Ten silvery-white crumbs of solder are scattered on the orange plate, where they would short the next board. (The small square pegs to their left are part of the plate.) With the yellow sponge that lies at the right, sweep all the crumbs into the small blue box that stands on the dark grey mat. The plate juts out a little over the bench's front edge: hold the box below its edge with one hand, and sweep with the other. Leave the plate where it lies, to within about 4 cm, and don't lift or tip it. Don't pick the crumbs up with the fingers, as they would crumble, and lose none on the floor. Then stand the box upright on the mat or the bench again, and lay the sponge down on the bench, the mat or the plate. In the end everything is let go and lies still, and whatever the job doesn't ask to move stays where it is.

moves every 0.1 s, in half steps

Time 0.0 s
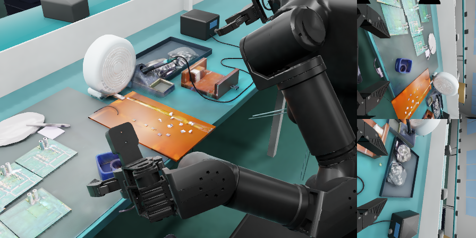C535 R536643612425557532539500592108e630637533 L464650417459560569585497553108e572627378

R511506498501492496500 L499502504
R521510498500482493500 L498506509502502501500
R528514503502484491500 L497506510
R529514504503484490500 L494510511503502502500e502486484
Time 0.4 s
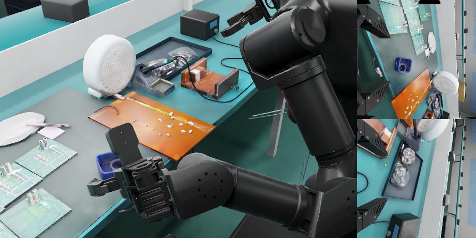C535 R539645611424561524529498596108e636635537 L464650418459558570585498552108e572628378

R528514499500480490500 L495510514e503484480
R532516504501482488500 L502516511503502500500
R525512504502488491500 L499510512
R522512501500486493500 L496510512503502502500e499488484
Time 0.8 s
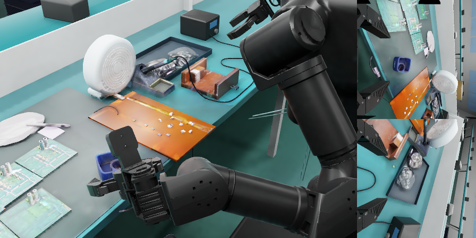C535 R544647611426565517518495598108e642632541 L464653420459557571586497551108e572626377

R526514499500482493500 L495510516e498484479
R532516504503482490500 L500518513503504500500
R523512502502486491500 L499510512
R523512502500486493500 L496508512503502502500
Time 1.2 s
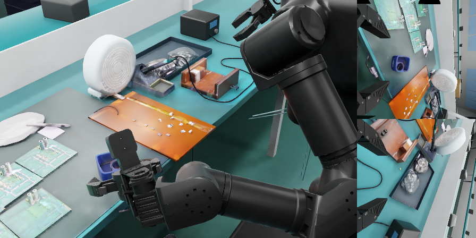C535 R549650611428569507504494600108e649627545 L463655424460555573587498549108e572624374

R526512499499482492500 L495508516e495488484
R532516501501482488500 L495512516504502501500e494484478
R523510502502486491500 L502514511
R523512500500486493500 L499514512502502501500
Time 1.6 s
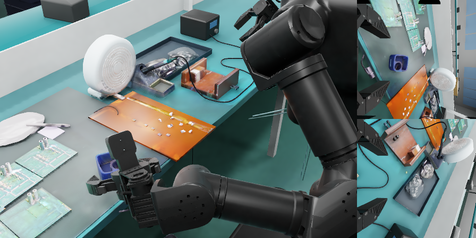C535 R553652610432573499491493599108e653623548 L462656427460552575588498548108e571623372

R527512500500482493500 L496512515503502502500
R530514503500482490500 L495512516503502502500e491490486
R522512504502488491500 L494508511e491484478
R522510501500486493500 L500512510502504501500
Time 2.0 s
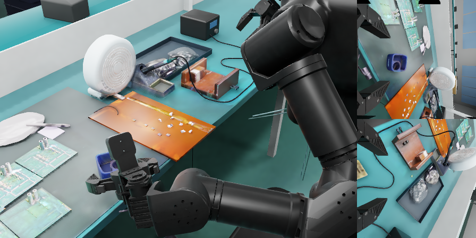C535 R557654610436576493481493598108e656619551 L461658429460551576588499547108e570622370

R527512498502482491500 L499514514504504501500
R530514503503482490500 L497514518504502501500
R522512501500486493500 L496508512e491494488
R522512501500486493500 L494506511503502502500e489490484
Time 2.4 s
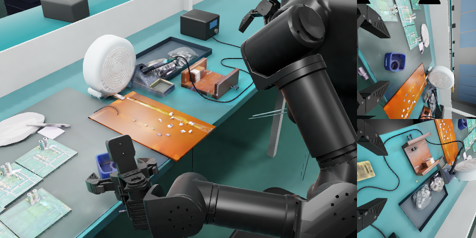C535 R562656610442580486468494595108e658615554 L460660432460548578589499546108e568622370

R524512498500484493500 L499512512
R524512498499484492500 L498514513502502501500
R523512500499486492500e512472521 L496508515503504502500
R514506501501492496500e511476516 L497506508
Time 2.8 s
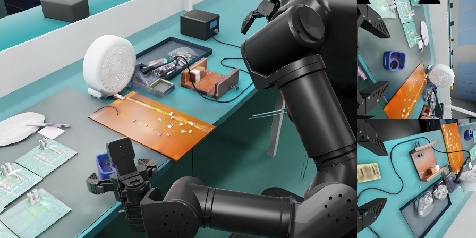C535 R567658610448583479457496590108e660611558 L460662435462546580590499543108e566622369

R514508501502492494500 L498506506e492494491
R516508499501490496500 L497506508502500501500e491492488
R516508499499488494500 L500508507
R516508499499490494500 L500508507502502501500
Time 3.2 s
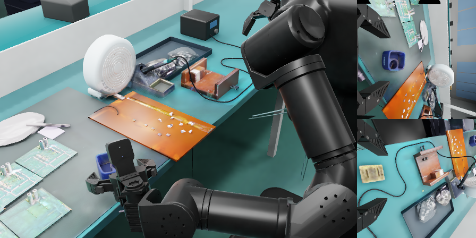C535 R570659610453585476451497587108e661608560 L459663436462545581590499543108e565622368

R512506501501492496500 L498506506
R510506500501492496500e509474514 L498506506
R511506498501492496500e511470516 L498502506502502501500
R513506500501494496500 L496502505
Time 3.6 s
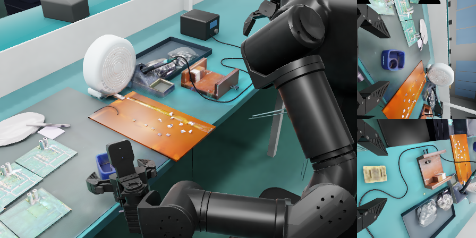C535 R571660610456586474446497584108e662604562 L459664437463544582591500542108e564622369

R510506500500496497500 L496502505
R508506499500496497500 L499502504e494492491
R508506499500494497500 L498502503e494492491
R508504499500494497500e503478512 L502506501
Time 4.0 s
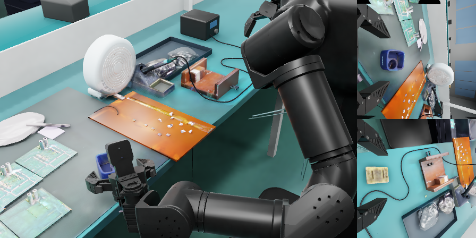C535 R573661610458587473443498582108e662602563 L459664438463544582591500541108e563622368

R508504499500494497500e505476514 L500504503
R511506498501494496500 L499502502502500501500
R510506500499496494500 L499502502
R508504499500494497500 L498502503
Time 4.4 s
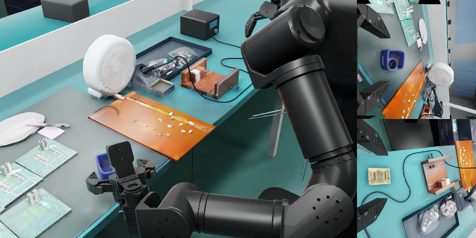C535 R575662609461588471440499580108e663599565 L459665438463543582591500541108e563622368

R507504500500494497500 L499502504
R508504499500496497500 L498502503
R506502499e503480510
Re504482508
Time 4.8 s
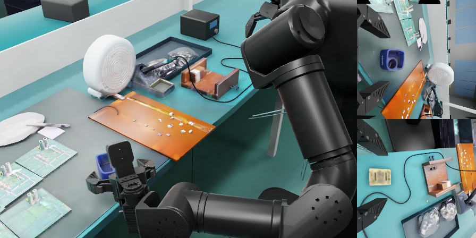C535 R575662609463588470438500578108e663597566 L459665439463543582591500541108e563622368

R504500501
hold
hold
hold
R499510502500498500486 L496506509502502501494
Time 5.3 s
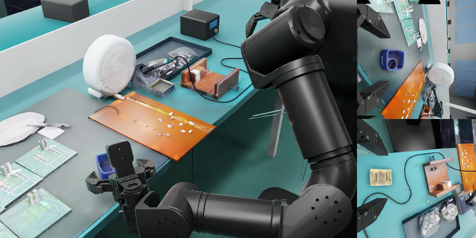C535 R576662609463588470438500578108e663596566 L458665439463543582591500541108e563622368

R500520500500498500486 L493514520502502501494
R502526501500500500488 L491516526500500500495
R502524501500500500494 L491514526
R502526501 L492514524
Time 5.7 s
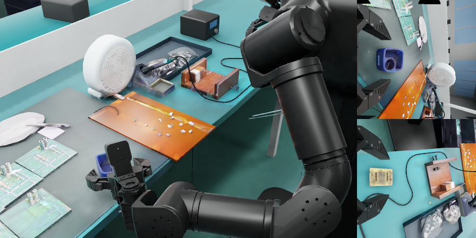C535 R576667610464588470437500578094e662597567 L456668444463542582591501541102e560625370

R500524500 L492514521
R501524498500500500486 L492514521
R502524501500500500486 L492514521
R502526501498500499489 L490514523501502498500
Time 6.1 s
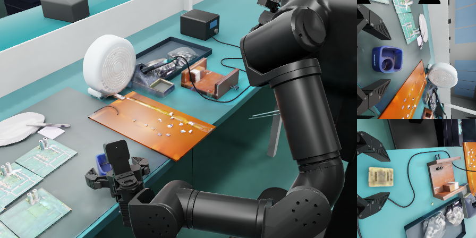C535 R576672610464588470437500577083e662598567 L455671448463542583591500541102e557627372

R502526501500500500495 L490516523
R500524500 L490516523
R500522500 L493512522
R500514500498500499460 L495504514500502500460
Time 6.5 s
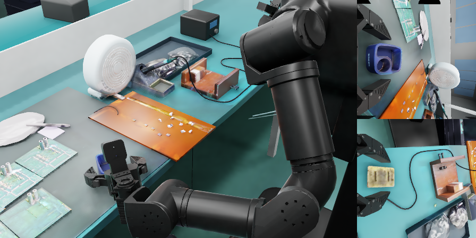C535 R576676610464588470437500577077e661599567 L453674452464542583592500540099e554629374

R500504500500500500460 L499502504500500500460
R500500500500500500468 L500502500500500500460
R500500500500500500486 L502500501500500500478
R500502500500500500488 L501500498500500500483
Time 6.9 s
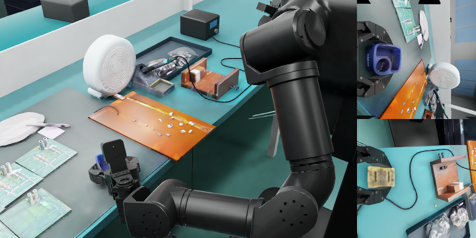C535 R576676610464588470437500577052e660599567 L453674453463542583592500540073e554629374

R500502500500500500488 L501500498500500500483
R500500500500500500488 L500500500500500500483
R500488500 L500496500
R500476500 L500490500
R500468500 L500486500
R500470500 L500486500
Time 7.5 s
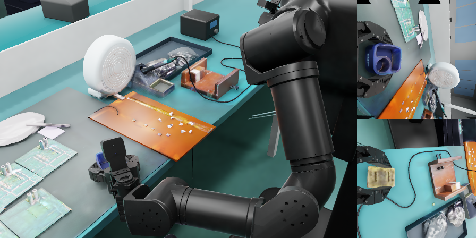C535 R576673610464588470437500578052e661598567 L453673453464543583592500540073e554629374

R500482500 L500490500
R498484496 L501490498
R498482493 L501490498
R496478492 L502490501
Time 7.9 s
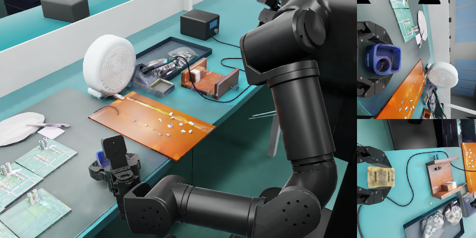C535 R576668609464588470437500578052e662597567 L453671453464543583592500540073e555628373

R496480492 L502490501
R496482492 L503490500
R496486495 L501492498
R498486496 L500492500
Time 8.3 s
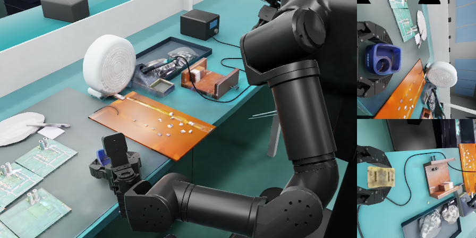C535 R575665608464588470437500578053e663597567 L454670453464543583592500540073e555628373

R499488494 L500492500
R496488495 L500494500
R496490495 L500494500
R498490496 L502494501
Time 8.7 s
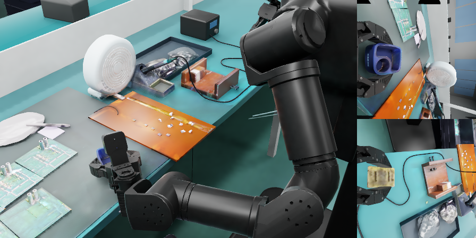C535 R575663608464588470437500578053e663596566 L454669453464543583592500540073e556628373

R500492497 L500494500
R498492496 L501496498
R499492494 L501494498
R499490494 L502494501
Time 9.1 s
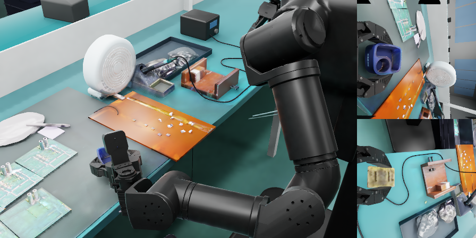C535 R574662607464588470437500578053e663596566 L454668453464543583592500540073e556627373

R498492496e505486504 L500494500
R498492496e505486504 L500496500
R501492498 L500496500
R500492497 L502494501
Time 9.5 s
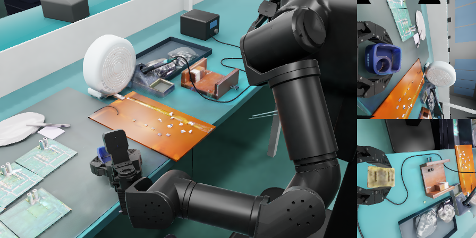C535 R574660607464588470437500578053e664594567 L454668453464543583592500540073e556627372

R498492496 L500494500
R498494496 L501496498
R500496497
hold
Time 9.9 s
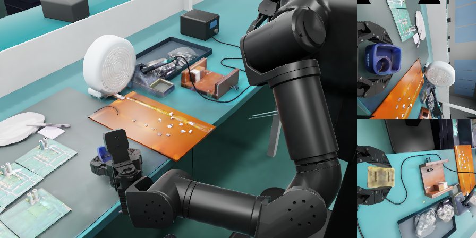C535 R574659606464588470437500578053e664594567 L455667453464542583592500540073e557627372

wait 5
R494498488 L512500501
R488496479 L523500502
R484496475500496500490 L529500504
R485498476 L529500504
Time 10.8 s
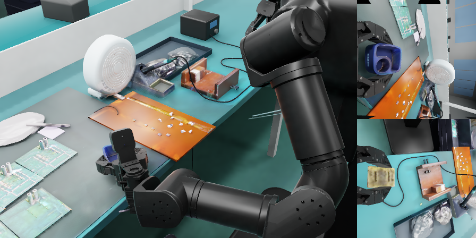C535 R572658602465588469436501577053e664594567 L459667453463542583591500541073e561626372

R484498475 L529500504500498500490
R484498475502498501490 L529502504
R488498476 L528502503
R488500476500498500490 L528500503e518480483
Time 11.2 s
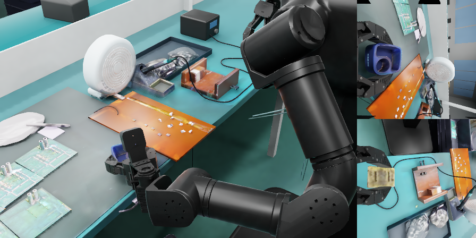C535 R569658598465588469435500576053e664594566 L464667454463542583591499542073e565625372

R485498476500496500490 L529500504499498502490e517476480
R484498475 L534502505
R482496477 L532502507
R484496475500498500490 L531500505
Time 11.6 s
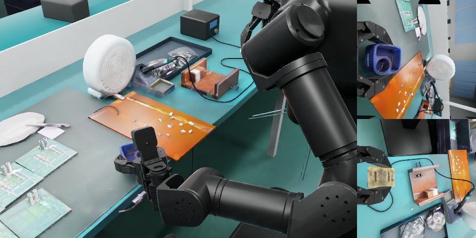C535 R566657593465588469434501575053e664594567 L469667454461542582590500543073e570621369

R484496475500496500490 L531500505
R484496475 L531500505500498500490e514474481
R484496475502498501490 L531500505e511470476
R482496474500496503490 L536502505
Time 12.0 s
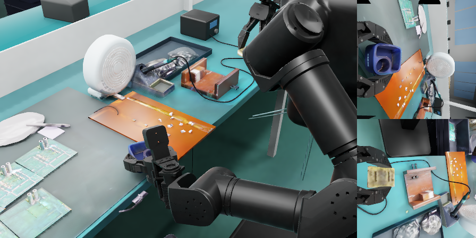C535 R563656587466588468432501573053e664594567 L476667455460542581590500544073e574616367

R482496474 L532502504
R484498475 L531502505
R484498475500498500490 L531500505500498500490e510472483
R484498475 L531500505e507468478
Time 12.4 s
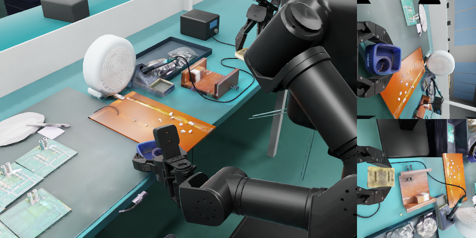C535 R560656583466588467431501573053e663594568 L481667456459542581589500545073e577613365

R481496476500496500490 L536502505
R482496474 L534502505
R482496477 L531500505500498500490
R489498484 L519500504e498478483
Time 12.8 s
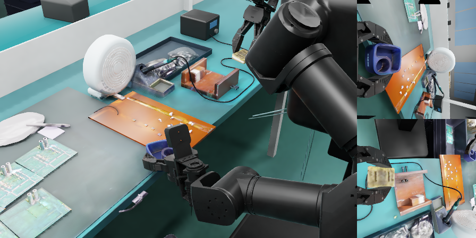C535 R557655577467588466430501572053e661593570 L487667457459542580589500546073e580609364

R488498486502498501490 L519500504e491476478
R484500481 L528502503
R484498475500496500490 L534502505
R484498475 L531500505500498500490
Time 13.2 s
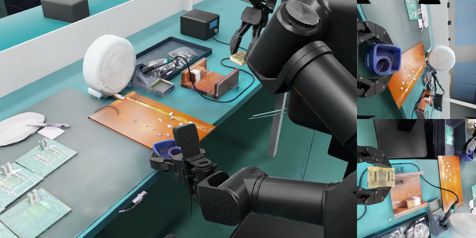C535 R554655573467588466429501570053e659592571 L492667457458543580589500546073e581604361

R481498478 L531500505e504474488
R481498476502498501490 L534498505e498472483
R481498476 L536500505
R482498474500496500490 L534502505
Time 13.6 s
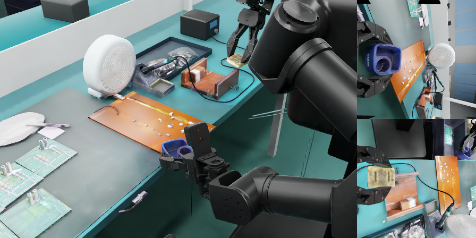C535 R551655568468588466428501570053e657592573 L498667458458543580588500547073e582600360

R488498486 L519500504
R487498488 L519500504500498500490e496484489
R483500482 L524500505e496480489
R481498476 L535502506
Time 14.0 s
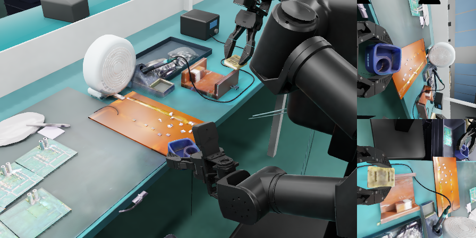C535 R549655565468588465428501569053e655592575 L502667458457543579588500548073e583597359

R481498476502498501490 L532500507500498500490
R479498474 L530500507
R479500474500498503490 L531500508e497484490
R478498476 L531500505e491484488
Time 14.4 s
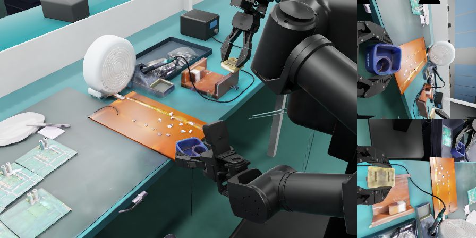C535 R545655560469588465427501568053e651594576 L508667459455543579587501549073e585594358

R480500477500498500490 L535502506501500498490
R485498486 L522504504
R486498485 L516508509
R484500481500498503490 L516512515500496500490e492506497
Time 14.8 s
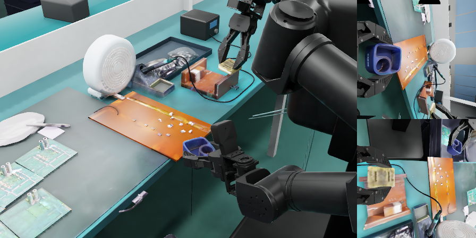C535 R542655556469588465426501568053e647597576 L512668460455543578586500550073e586593358

R479500474 L518514519e493508500
R478500476 L523514520502498501490
R479498474500498500490 L518512519
R479498474 L518514519500496500490
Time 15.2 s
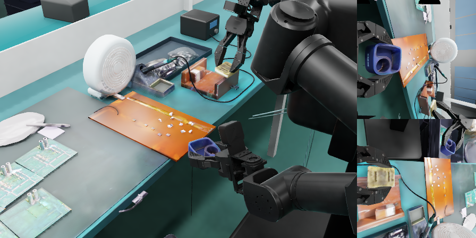C535 R539656551469588465426501567053e643600576 L516671464452543577585500553073e586595359

R479498474 L517512520500494500490e494512501
R479498474500496503490 L520514520e488512499
R486498485 L516510515
R486500485 L509510514502498501490
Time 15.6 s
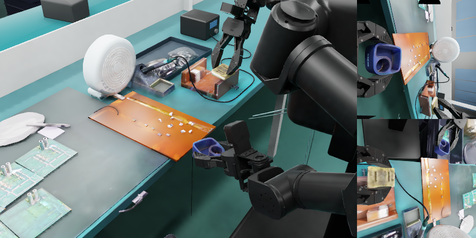C535 R536656548469588465425500566053e639603576 L519674467450543575584500555073e586597360

R483500480 L507512520502496501490
R480500473 L512516524501496498490e492522507
R480498473 L510518523500496500490e488522503
R480498473500496500490 L514518525500496500490
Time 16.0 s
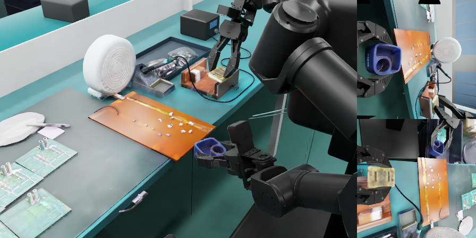C535 R533656543470588464425501566053e633606576 L521677470447543574581500558073e586601362

R479498474 L514518525
R478500476 L512518524502496501490
R478502476 L510518523e487524508
R478500476 L512516521500496500490e480522503
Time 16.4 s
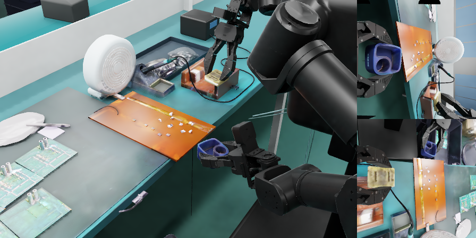C535 R529656538470588464424501565053e628608576 L523680474445543572580500561073e586605364

R480500477 L512514521
R480500477502498501490 L513516522501498498490
R480500477 L510516520502496501490
R478500476499498502490 L510514520502496501490e488522509
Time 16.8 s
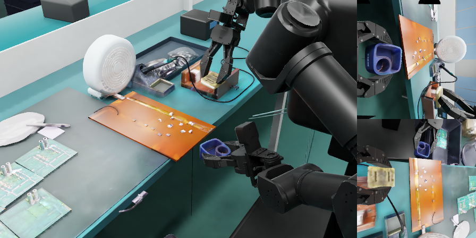C535 R526656533471588464423501564053e621610575 L525684478443543570577500563073e586609367

R478500476 L510514520500496500490e481522506
R478502479 L510514523
R480500480502498501490 L512514521500498500490
R487500488 L506508515
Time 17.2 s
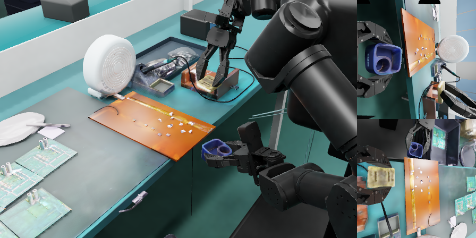C535 R522656528471588463422501563053e616612574 L527687481441543568576500565073e584612369

R487500488 L502504517e482516501
R484502488 L498502519502498501490e476518499
R484500485 L498498523
R485500486 L499500522
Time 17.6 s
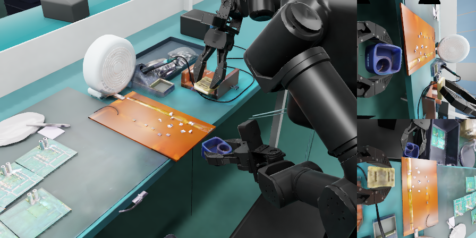C535 R520656526471588463422501563053e613613573 L526687484440543568575500566073e582615370

R485500486500498500490 L497500518500498500490
R486502489 L498498516
R489500492 L500498517e480514500
R490500490 L496496515e474516498
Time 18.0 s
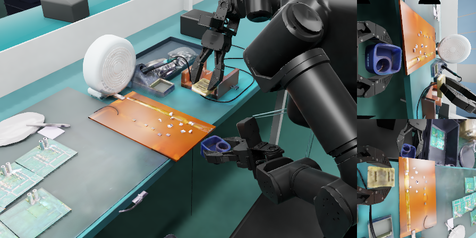C535 R518657523471588463422501562053e610613572 L526688486439543567574500568073e581617371

R489500492 L498496516502500501490
R489500494 L499498514
R491500496 L499500512
R491502496 L500500510e483510500
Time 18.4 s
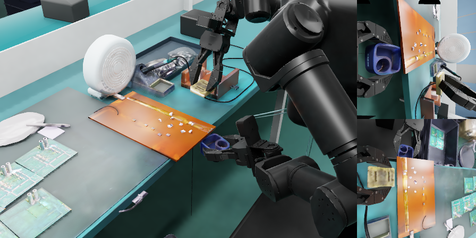C535 R517657522471588462422501562053e608614571 L525687489439543566573500568073e580618372

R492502494 L500500510e480510500
R491500496 L500498513502500501490
R491500496502498501490 L500500510
R491500496 L500500510
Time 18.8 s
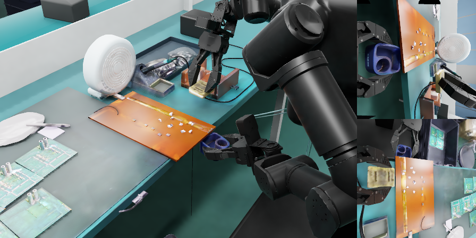C535 R516657520472588463421501562053e606614571 L525687490438542566573499568073e578620372

R492500494 L498498509499500502490
R492500494 L498498509e484510501
R491500496 L499496512e482510501
R491500496 L498496513502500501490
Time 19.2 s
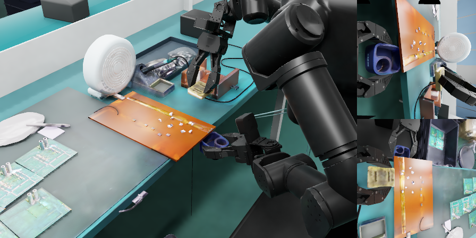C535 R515657519472588462421501561053e605614570 L525688491438543566573500569073e577621373

R492500497 L500498510
R496500499 L501500506
R496500502
R496500502
R496500502
R496500502
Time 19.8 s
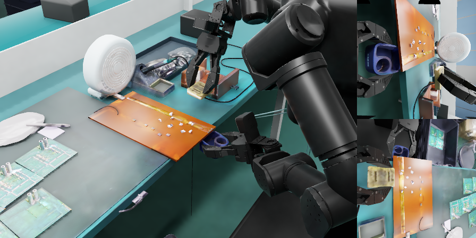C535 R514657519472588463421501561053e603614570 L525687492438542566572500569073e577622373

hold
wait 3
R475506484
R451510466500498500490
R442510457
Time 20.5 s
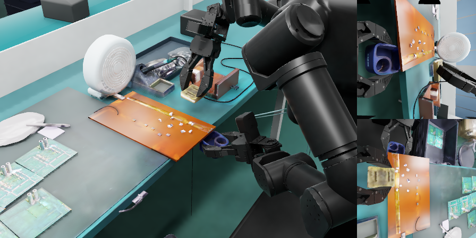C535 R508658515472588463421500561053e597615567 L525687492438542566573500569073e577622373

R460506473500496500490
R458510486
R442516494
R432520491
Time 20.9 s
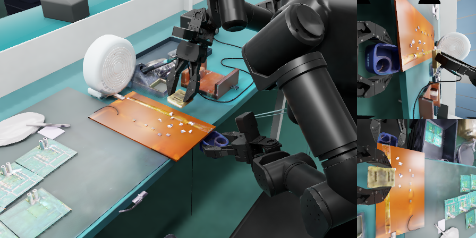C535 R497661511472588462420500560052e589615563 L525687492438542566573500569073e577622373

R454512495
R456514505
R446518515
R445520517
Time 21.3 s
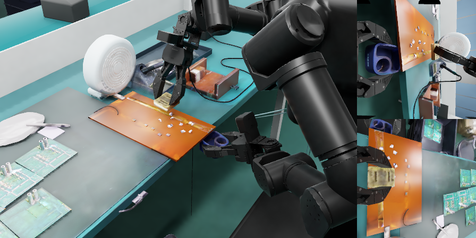C535 R486664513472588462420500560052e582614560 L525687492438542566573500569073e577622373

R455516514
R468520509
R481524506
R488524503
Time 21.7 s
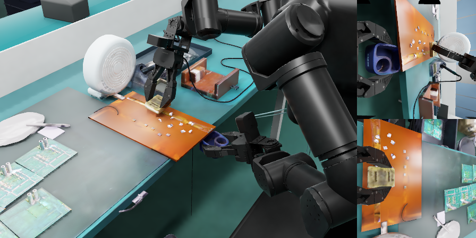C535 R480668515472588462420500560052e579613558 L525687492438542566573500569073e577622373

R490520503
R492516501
R492514501
R494514501
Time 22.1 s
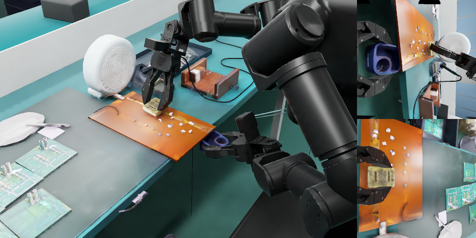C535 R478671515472588462420500560052e578613556 L525687492438542566573500569073e577622373

R494514501
R494514501e495492504
R497508500e496492505
R499502504
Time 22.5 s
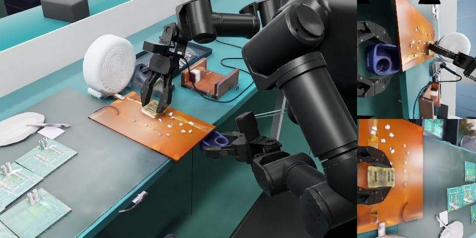C535 R477673515472588462420500560053e577613556 L525687492438542566573500569073e577622373

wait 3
R501504498
R503510500
R504514498
R503514500
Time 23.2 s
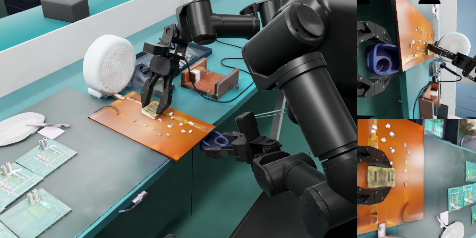C535 R477674515472588462420500560053e577613556 L525687492438542566573500569073e577622373

R501512498
R503514500
R500500500
R500500500
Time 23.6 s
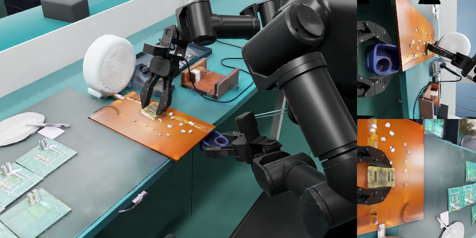C535 R477675515472588462420500560053e577613556 L525687492438542566573500569073e577622373

R500500500
hold
hold
R525500484
R548498469
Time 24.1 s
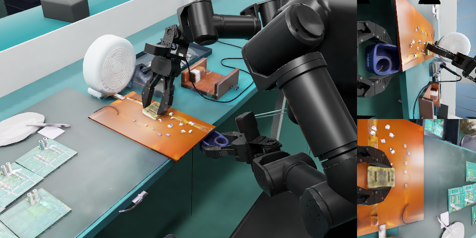C535 R479674514472588463420500560053e579614556 L525687492438542566573500569073e577622373

R557500460
R554502461
R555502463
R556502465
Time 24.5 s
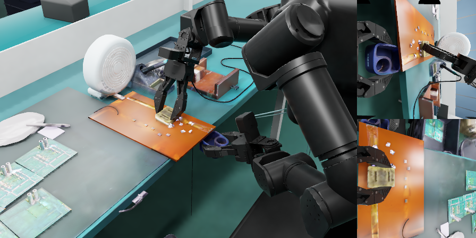C535 R490674506472588463420500560053e585618557 L525687492438542566573500569073e577622373

R563502492
R568502516
R552502524
R549502494
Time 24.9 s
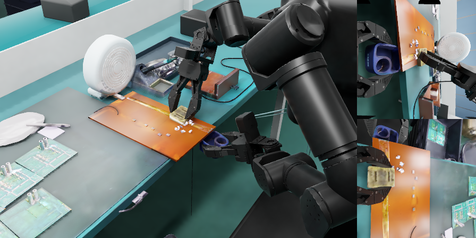C535 R501674508472588463420500560053e594620560 L525687492438542566573500569073e577622373

R555502469
R562502454
R563502452
R541502468
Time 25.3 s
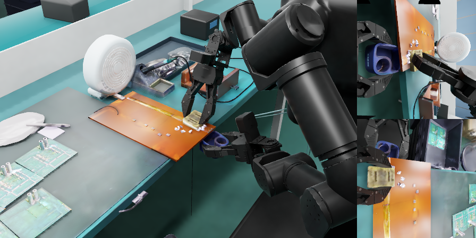C535 R512674500472588462420500560053e600623559 L525687492438542566573500569073e577622373

R530502477
R526502482
R534502475
R534502475
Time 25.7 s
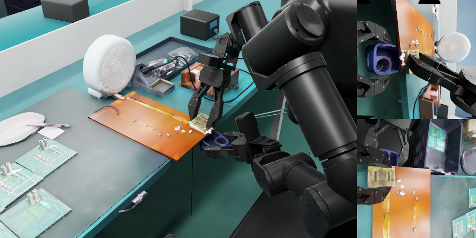C535 R517674497472588463420500560053e602625557 L525687492438542566573500569073e577622373

R521488486
R505474496
R468478506
R436488512
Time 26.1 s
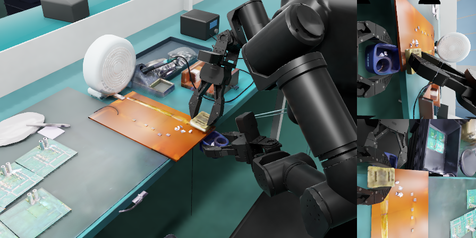C535 R517671496473588462420501560053e600624557 L525687492438542566573500569073e577622373

R453496513
R453496513
R440498510
R439498515
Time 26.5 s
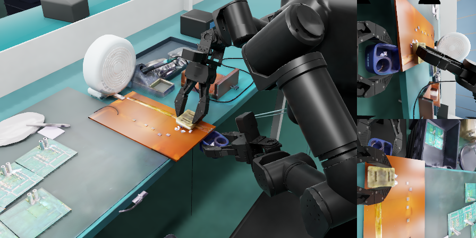C535 R504671499472588462420501560053e592622557 L525687492438542566573500569073e577622373

R440496513
R443498513
R446496512
R463498510
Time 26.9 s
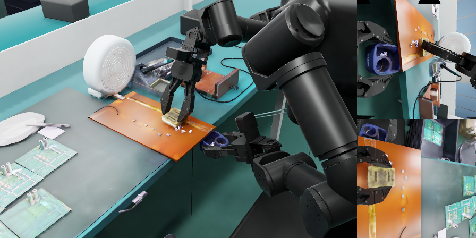C535 R494671501472588462420500560053e585619555 L525687492438542566573500569073e577622373

R471498506
R475498504
R476498502
R480498503
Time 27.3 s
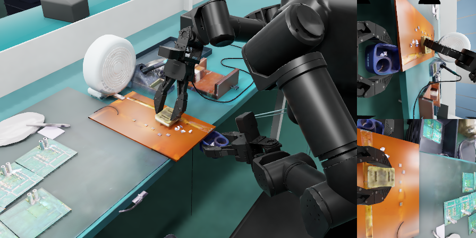C535 R489671502472588463420500560053e582618555 L525687492438542566573500569073e577622373

R484498501
R486498502
R487498500
R486498502
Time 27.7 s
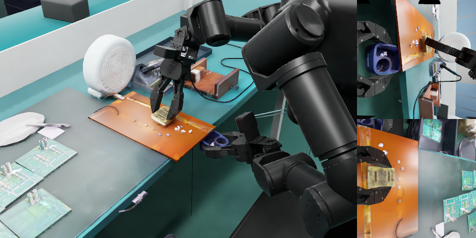C535 R486671503472588463420500560053e580617554 L525687492438542566573500569073e577622373

R490498500
R496500499
hold
hold
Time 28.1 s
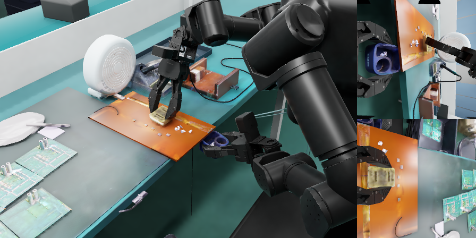C535 R484671503472588463420500560053e579616554 L525687492438542566573500569073e577622373

R501498496
hold
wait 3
R505506496 L494500491
R512510494 L489500484
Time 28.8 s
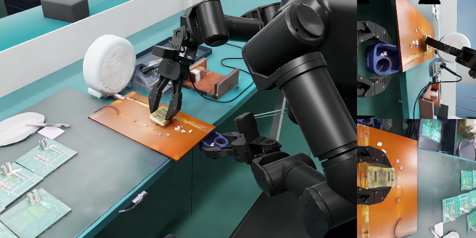C535 R485671503472588462420500560053e579616554 L525687492438542566573500569073e576622373

R515514494 L489498482
R514514495 L489498484
R511514496 L491498486
R510512497 L492498487
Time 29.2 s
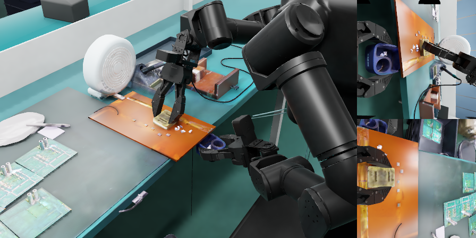C535 R487673501472588462420501560053e581618553 L522687489438542566573500569073e575620371

R507510500 L496498489
R503506502 L494498491
R500504503 L494498491
L494498491
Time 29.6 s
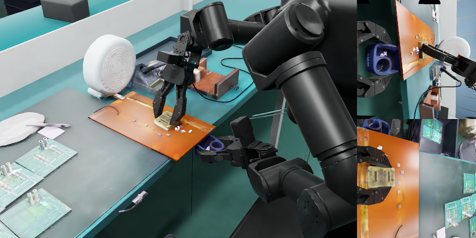C535 R488674500472588462420501560053e582619553 L521687487438542566573500569073e574620370

L496498489
L496498492
Re500492510 L496498492
Re500492510 L496498492
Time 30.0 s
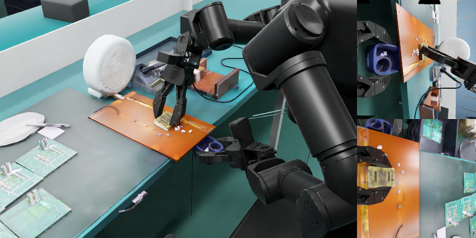C535 R488674501472588462420500560053e582618554 L520687486438542566573500569073e574619369

L496498492
L496498492
L496498492
L496498492
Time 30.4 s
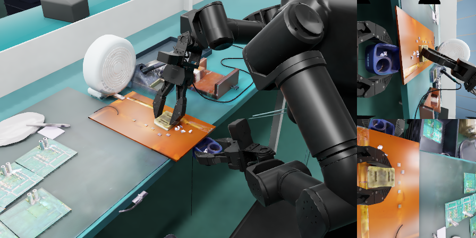C535 R488674501472588462420500560053e582618554 L519687484438542566573500569073e573618368

L496498492
L496498492
L498498493
L498498496
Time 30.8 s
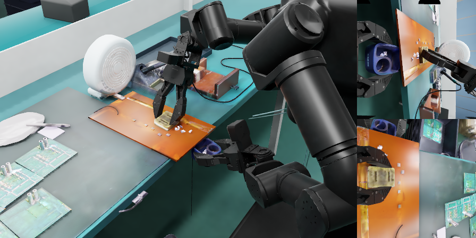C535 R488674501472588462420500560053e582618554 L518687483438542566573500569073e572618367

hold
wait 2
R522500484
R544500468
R556500455
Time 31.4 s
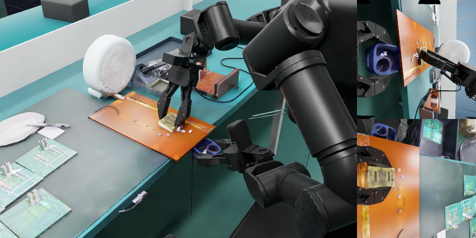C535 R492674498472588463420500560053e583619554 L518687483438542566573500569073e572618367

R559502454
R559502454
R559502454
R549502461
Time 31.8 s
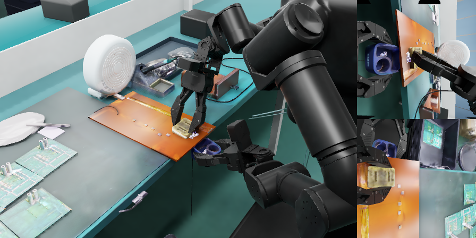C535 R503674490471588463420500560053e588624551 L518687483438542566573500569073e572618367

R538502469
R533502472
R534502471
R522488481
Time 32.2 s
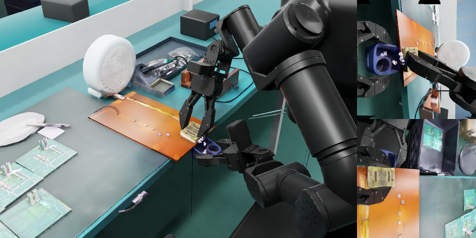C535 R510674485472589463420500560053e591626549 L518687483438542566573500569073e572618367

R506472492
R480476513
R467486528
R467494531
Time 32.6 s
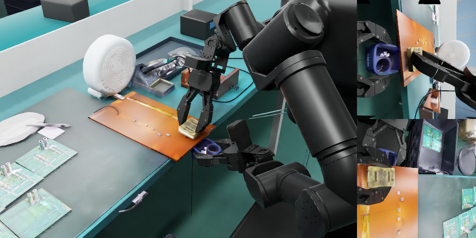C535 R507671488473588462420501560053e589624551 L518687483438542566573500569073e572618367

R481496518
R485498514
R485498514
R482498517
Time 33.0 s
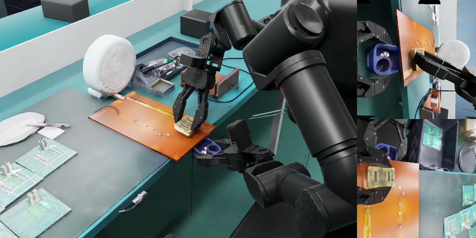C535 R504671491472588462420501560053e588623553 L518687483438542566573500569073e572618367

R485496514
R487496510
R489496512
R489496512
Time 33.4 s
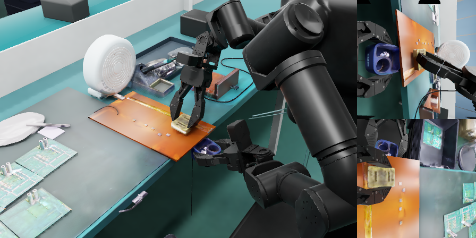C535 R502671493472588462420501560053e587622554 L518687483438542566573500569073e572618367

R490496510
R494498505e496490509
R496498502e497492508
R495496504
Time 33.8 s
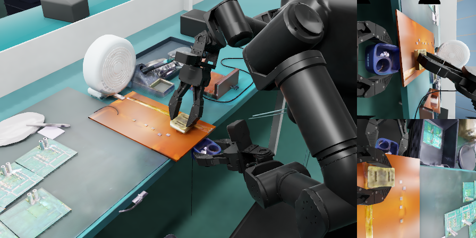C535 R501671494473588462420501560053e587620555 L518687483438542566573500569073e572618367

R497496500
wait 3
R498502499 L504500488
R498506499 L505500476
R500510500 L507504470
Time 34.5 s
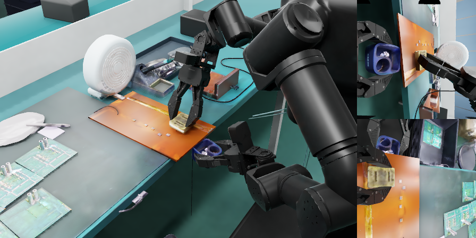C535 R500671494472588462420500560053e587620555 L518686481438542566573500569073e572616366

R500512500 L505504469
R502512501 L505504469
R502514501 L505504469
R502514501 L507506468
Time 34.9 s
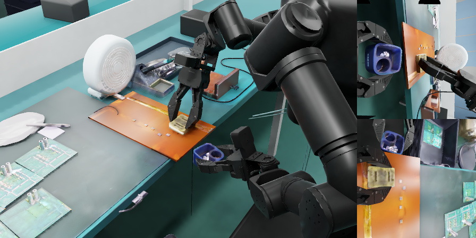C535 R500673494472588462420500560053e587621555 L519686475438542566573500569073e572613363

R502512501 L506506475
R502506501 L499496482
R502504501 L492484484
R502504501 L489476484
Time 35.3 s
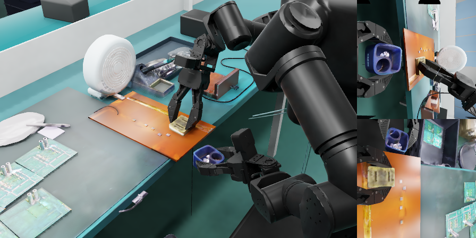C535 R500674494472588462420500560053e588621554 L519684471438542566573500569073e571609360

R502504501 L492478484
L491478486e504478488
L491478486e504476488
L490478483
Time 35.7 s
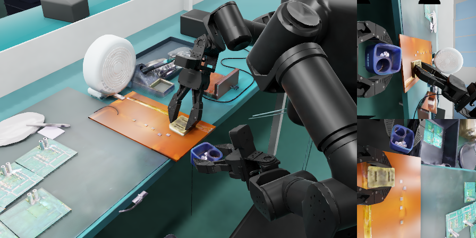C535 R500674494472588462420500560053e588621555 L517679468438542566573500569073e570605357

L491480486
Re498492509 L491478486
Re497492510 L491478486
L492478484
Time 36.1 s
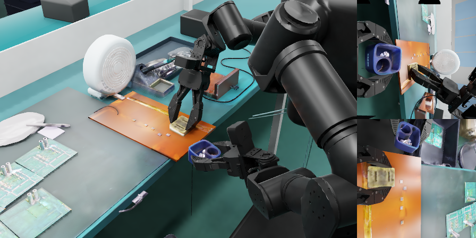C535 R501674494472588462420500560053e587621555 L515675465438542566573500569073e568600354

L492478484
L491478486
L489476484
L489476484
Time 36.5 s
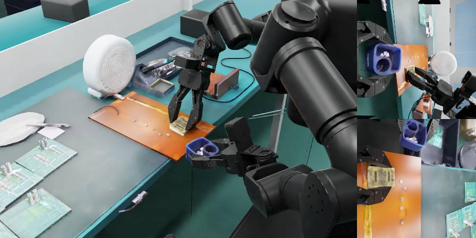C535 R501674494472588462420500560053e587620555 L514671462438542566573500569073e566595351

L491478486
L483488492e501488496
L475498496e498500499
L470502497
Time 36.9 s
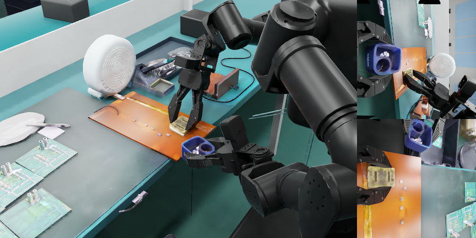C535 R501674494472588462420500560053e587620556 L510668460438543566572499569073e565593350

L467500501499502502490
L467500501
Re498492509 L469498502502504501490
Re497490510 L472500501
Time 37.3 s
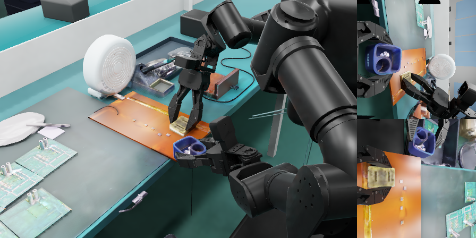C535 R501674494472588462420500560053e587620556 L505668461439543567574499568073e562593349

L468502499
L468502499499502502490
L467502501
L466502499
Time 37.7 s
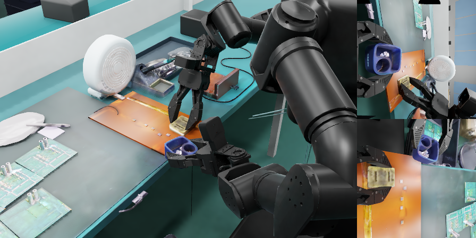C535 R500674494472588462420500560053e587619557 L499668461440542568575499567073e558594349

L468502499499502502490
L468502499
L478502499e500506503
L478502499500502500490e500506503
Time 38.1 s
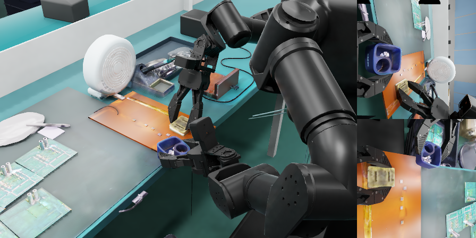C535 R500674494472588462420500560053e587619557 L494668461441542568575500566073e556595349

L471504499
L464502498499502502490
Re497490510 L467502498
Re497490510 L467502498
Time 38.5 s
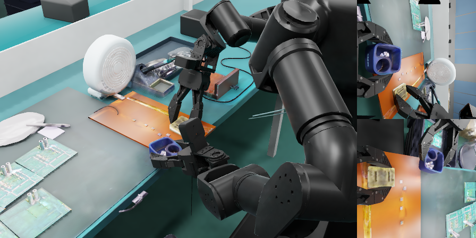C535 R501674494472588462420501560053e586618557 L488669460442542569576499565073e553596349

L468502499499502502490
L467500501
L477502498
L478502499499502502490
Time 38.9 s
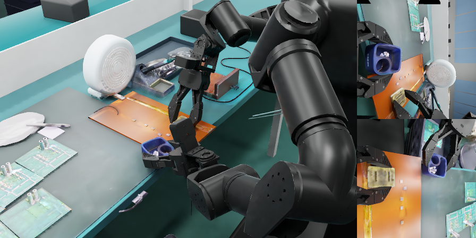C535 R500674494472588462420500560053e586618558 L483669460443542570577500564073e550597350

L473502500
L466500499
L468502499500502500490
L470502497
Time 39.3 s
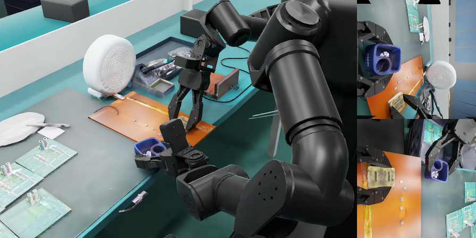C535 R501674494472588462420500560053e586618558 L478669461444542571578499562073e548598350

Re497490510 L472502497e496510505
Re497488510 L476502499499502502490e499510504
L477502498
L477500498
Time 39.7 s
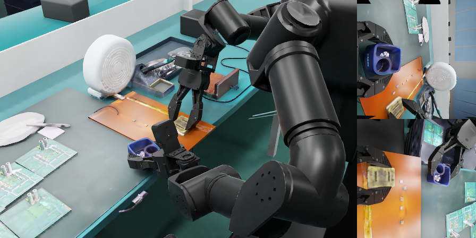C535 R500674494472588462420500560053e586617559 L474669460445542572579500561073e546599351

L481504498
L486508499
L488510499
L490510500
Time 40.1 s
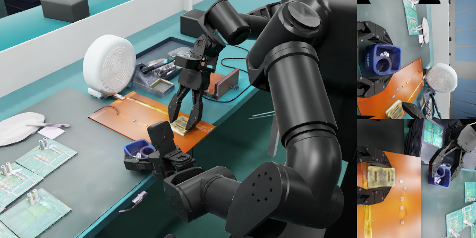C535 R500674494472588462420500560053e585616559 L471670460444543571579500561073e545600351

L490508500
Re497488510 L490506500
Re497488510 L491506498500502500490
L491506498
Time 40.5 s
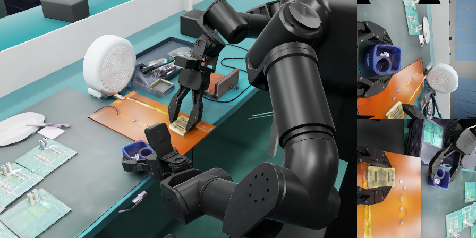C535 R501674494472588462420500560053e585615560 L470671460445543572579500561073e544601352

L491506498
L492506501
L492506501
L490506500
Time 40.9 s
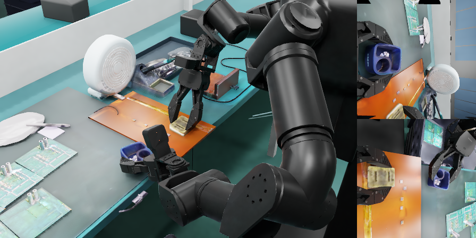C535 R501674494472588462420500560053e585615560 L469673460445543572580500561073e544602352

L490506500
Re497488510 L491506498
Re496486512 L493504500
L493504500
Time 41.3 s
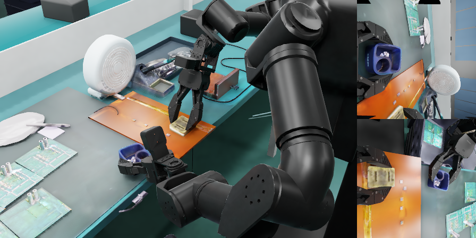C535 R501674494472588462420500560053e584614561 L467674460445543572580500561073e543603353

L494502501
hold
hold
hold
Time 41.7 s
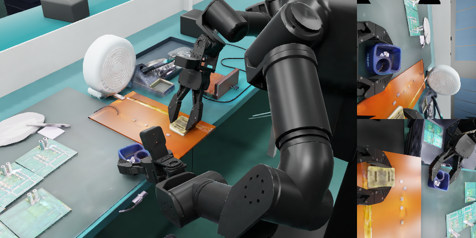C535 R501674494472588462420500560053e584613561 L467674460445543572580500561073e543603353

hold
hold
hold
hold
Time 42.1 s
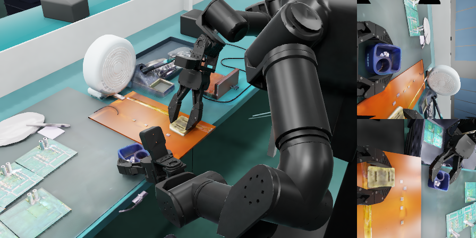C535 R501674494472588462420500560053e584613562 L467674460445542572579500561073e543603353

R500500500500500500530 L500500500500502500525
R500500500500500500530 L500500500500502500525
R500498500500500500525 L498500499500500500521
R499498502500500500510 L500500500500500500508
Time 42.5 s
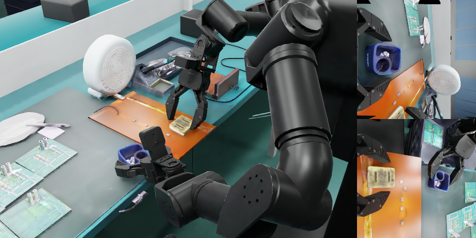C535 R501675494472588462420501560081e584613562 L467674460446543572580500560097e542603353

hold
hold
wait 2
R510468513 L512470484
R520436527 L524438468
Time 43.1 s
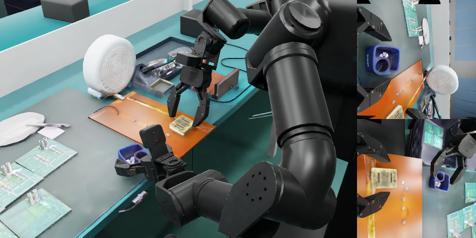C535 R503671496473589462420501560082e585612563 L468670458445542572580500560098e544600351

R518418533 L533426459
R518418533 L534426458
R510450520 L521458476e540460487
R498480506 L509488492e520492497
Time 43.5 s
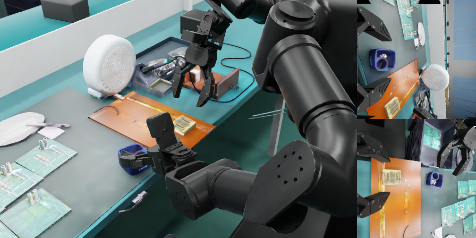C535 R505659501472588462420500560082e586608567 L472658452446542572580500560097e551588347

hold
hold
hold
hold
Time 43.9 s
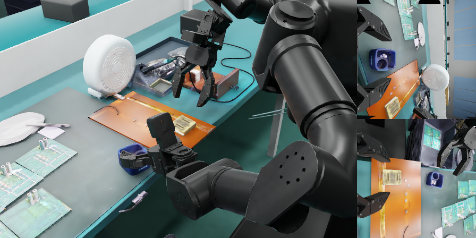C535 R505659501472588462420501560082e586608567 L472658452446542572580500560097e552588347

hold
hold
hold
hold
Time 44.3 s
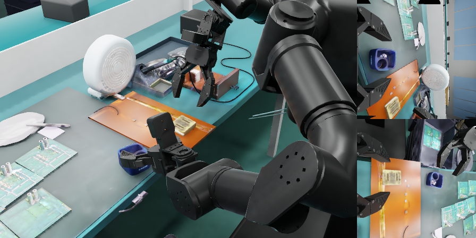C535 R505659501472588462420501560082e586608567 L473658452446542572580500560097e552588347

hold
hold
hold
hold
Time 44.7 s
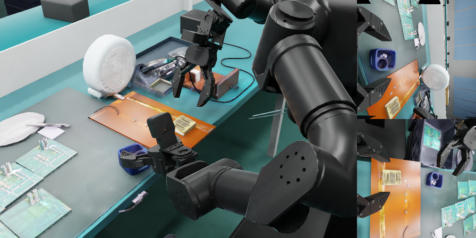C535 R505658501472588462420501560082e586608567 L473658452446542572580500560097e552588347

done
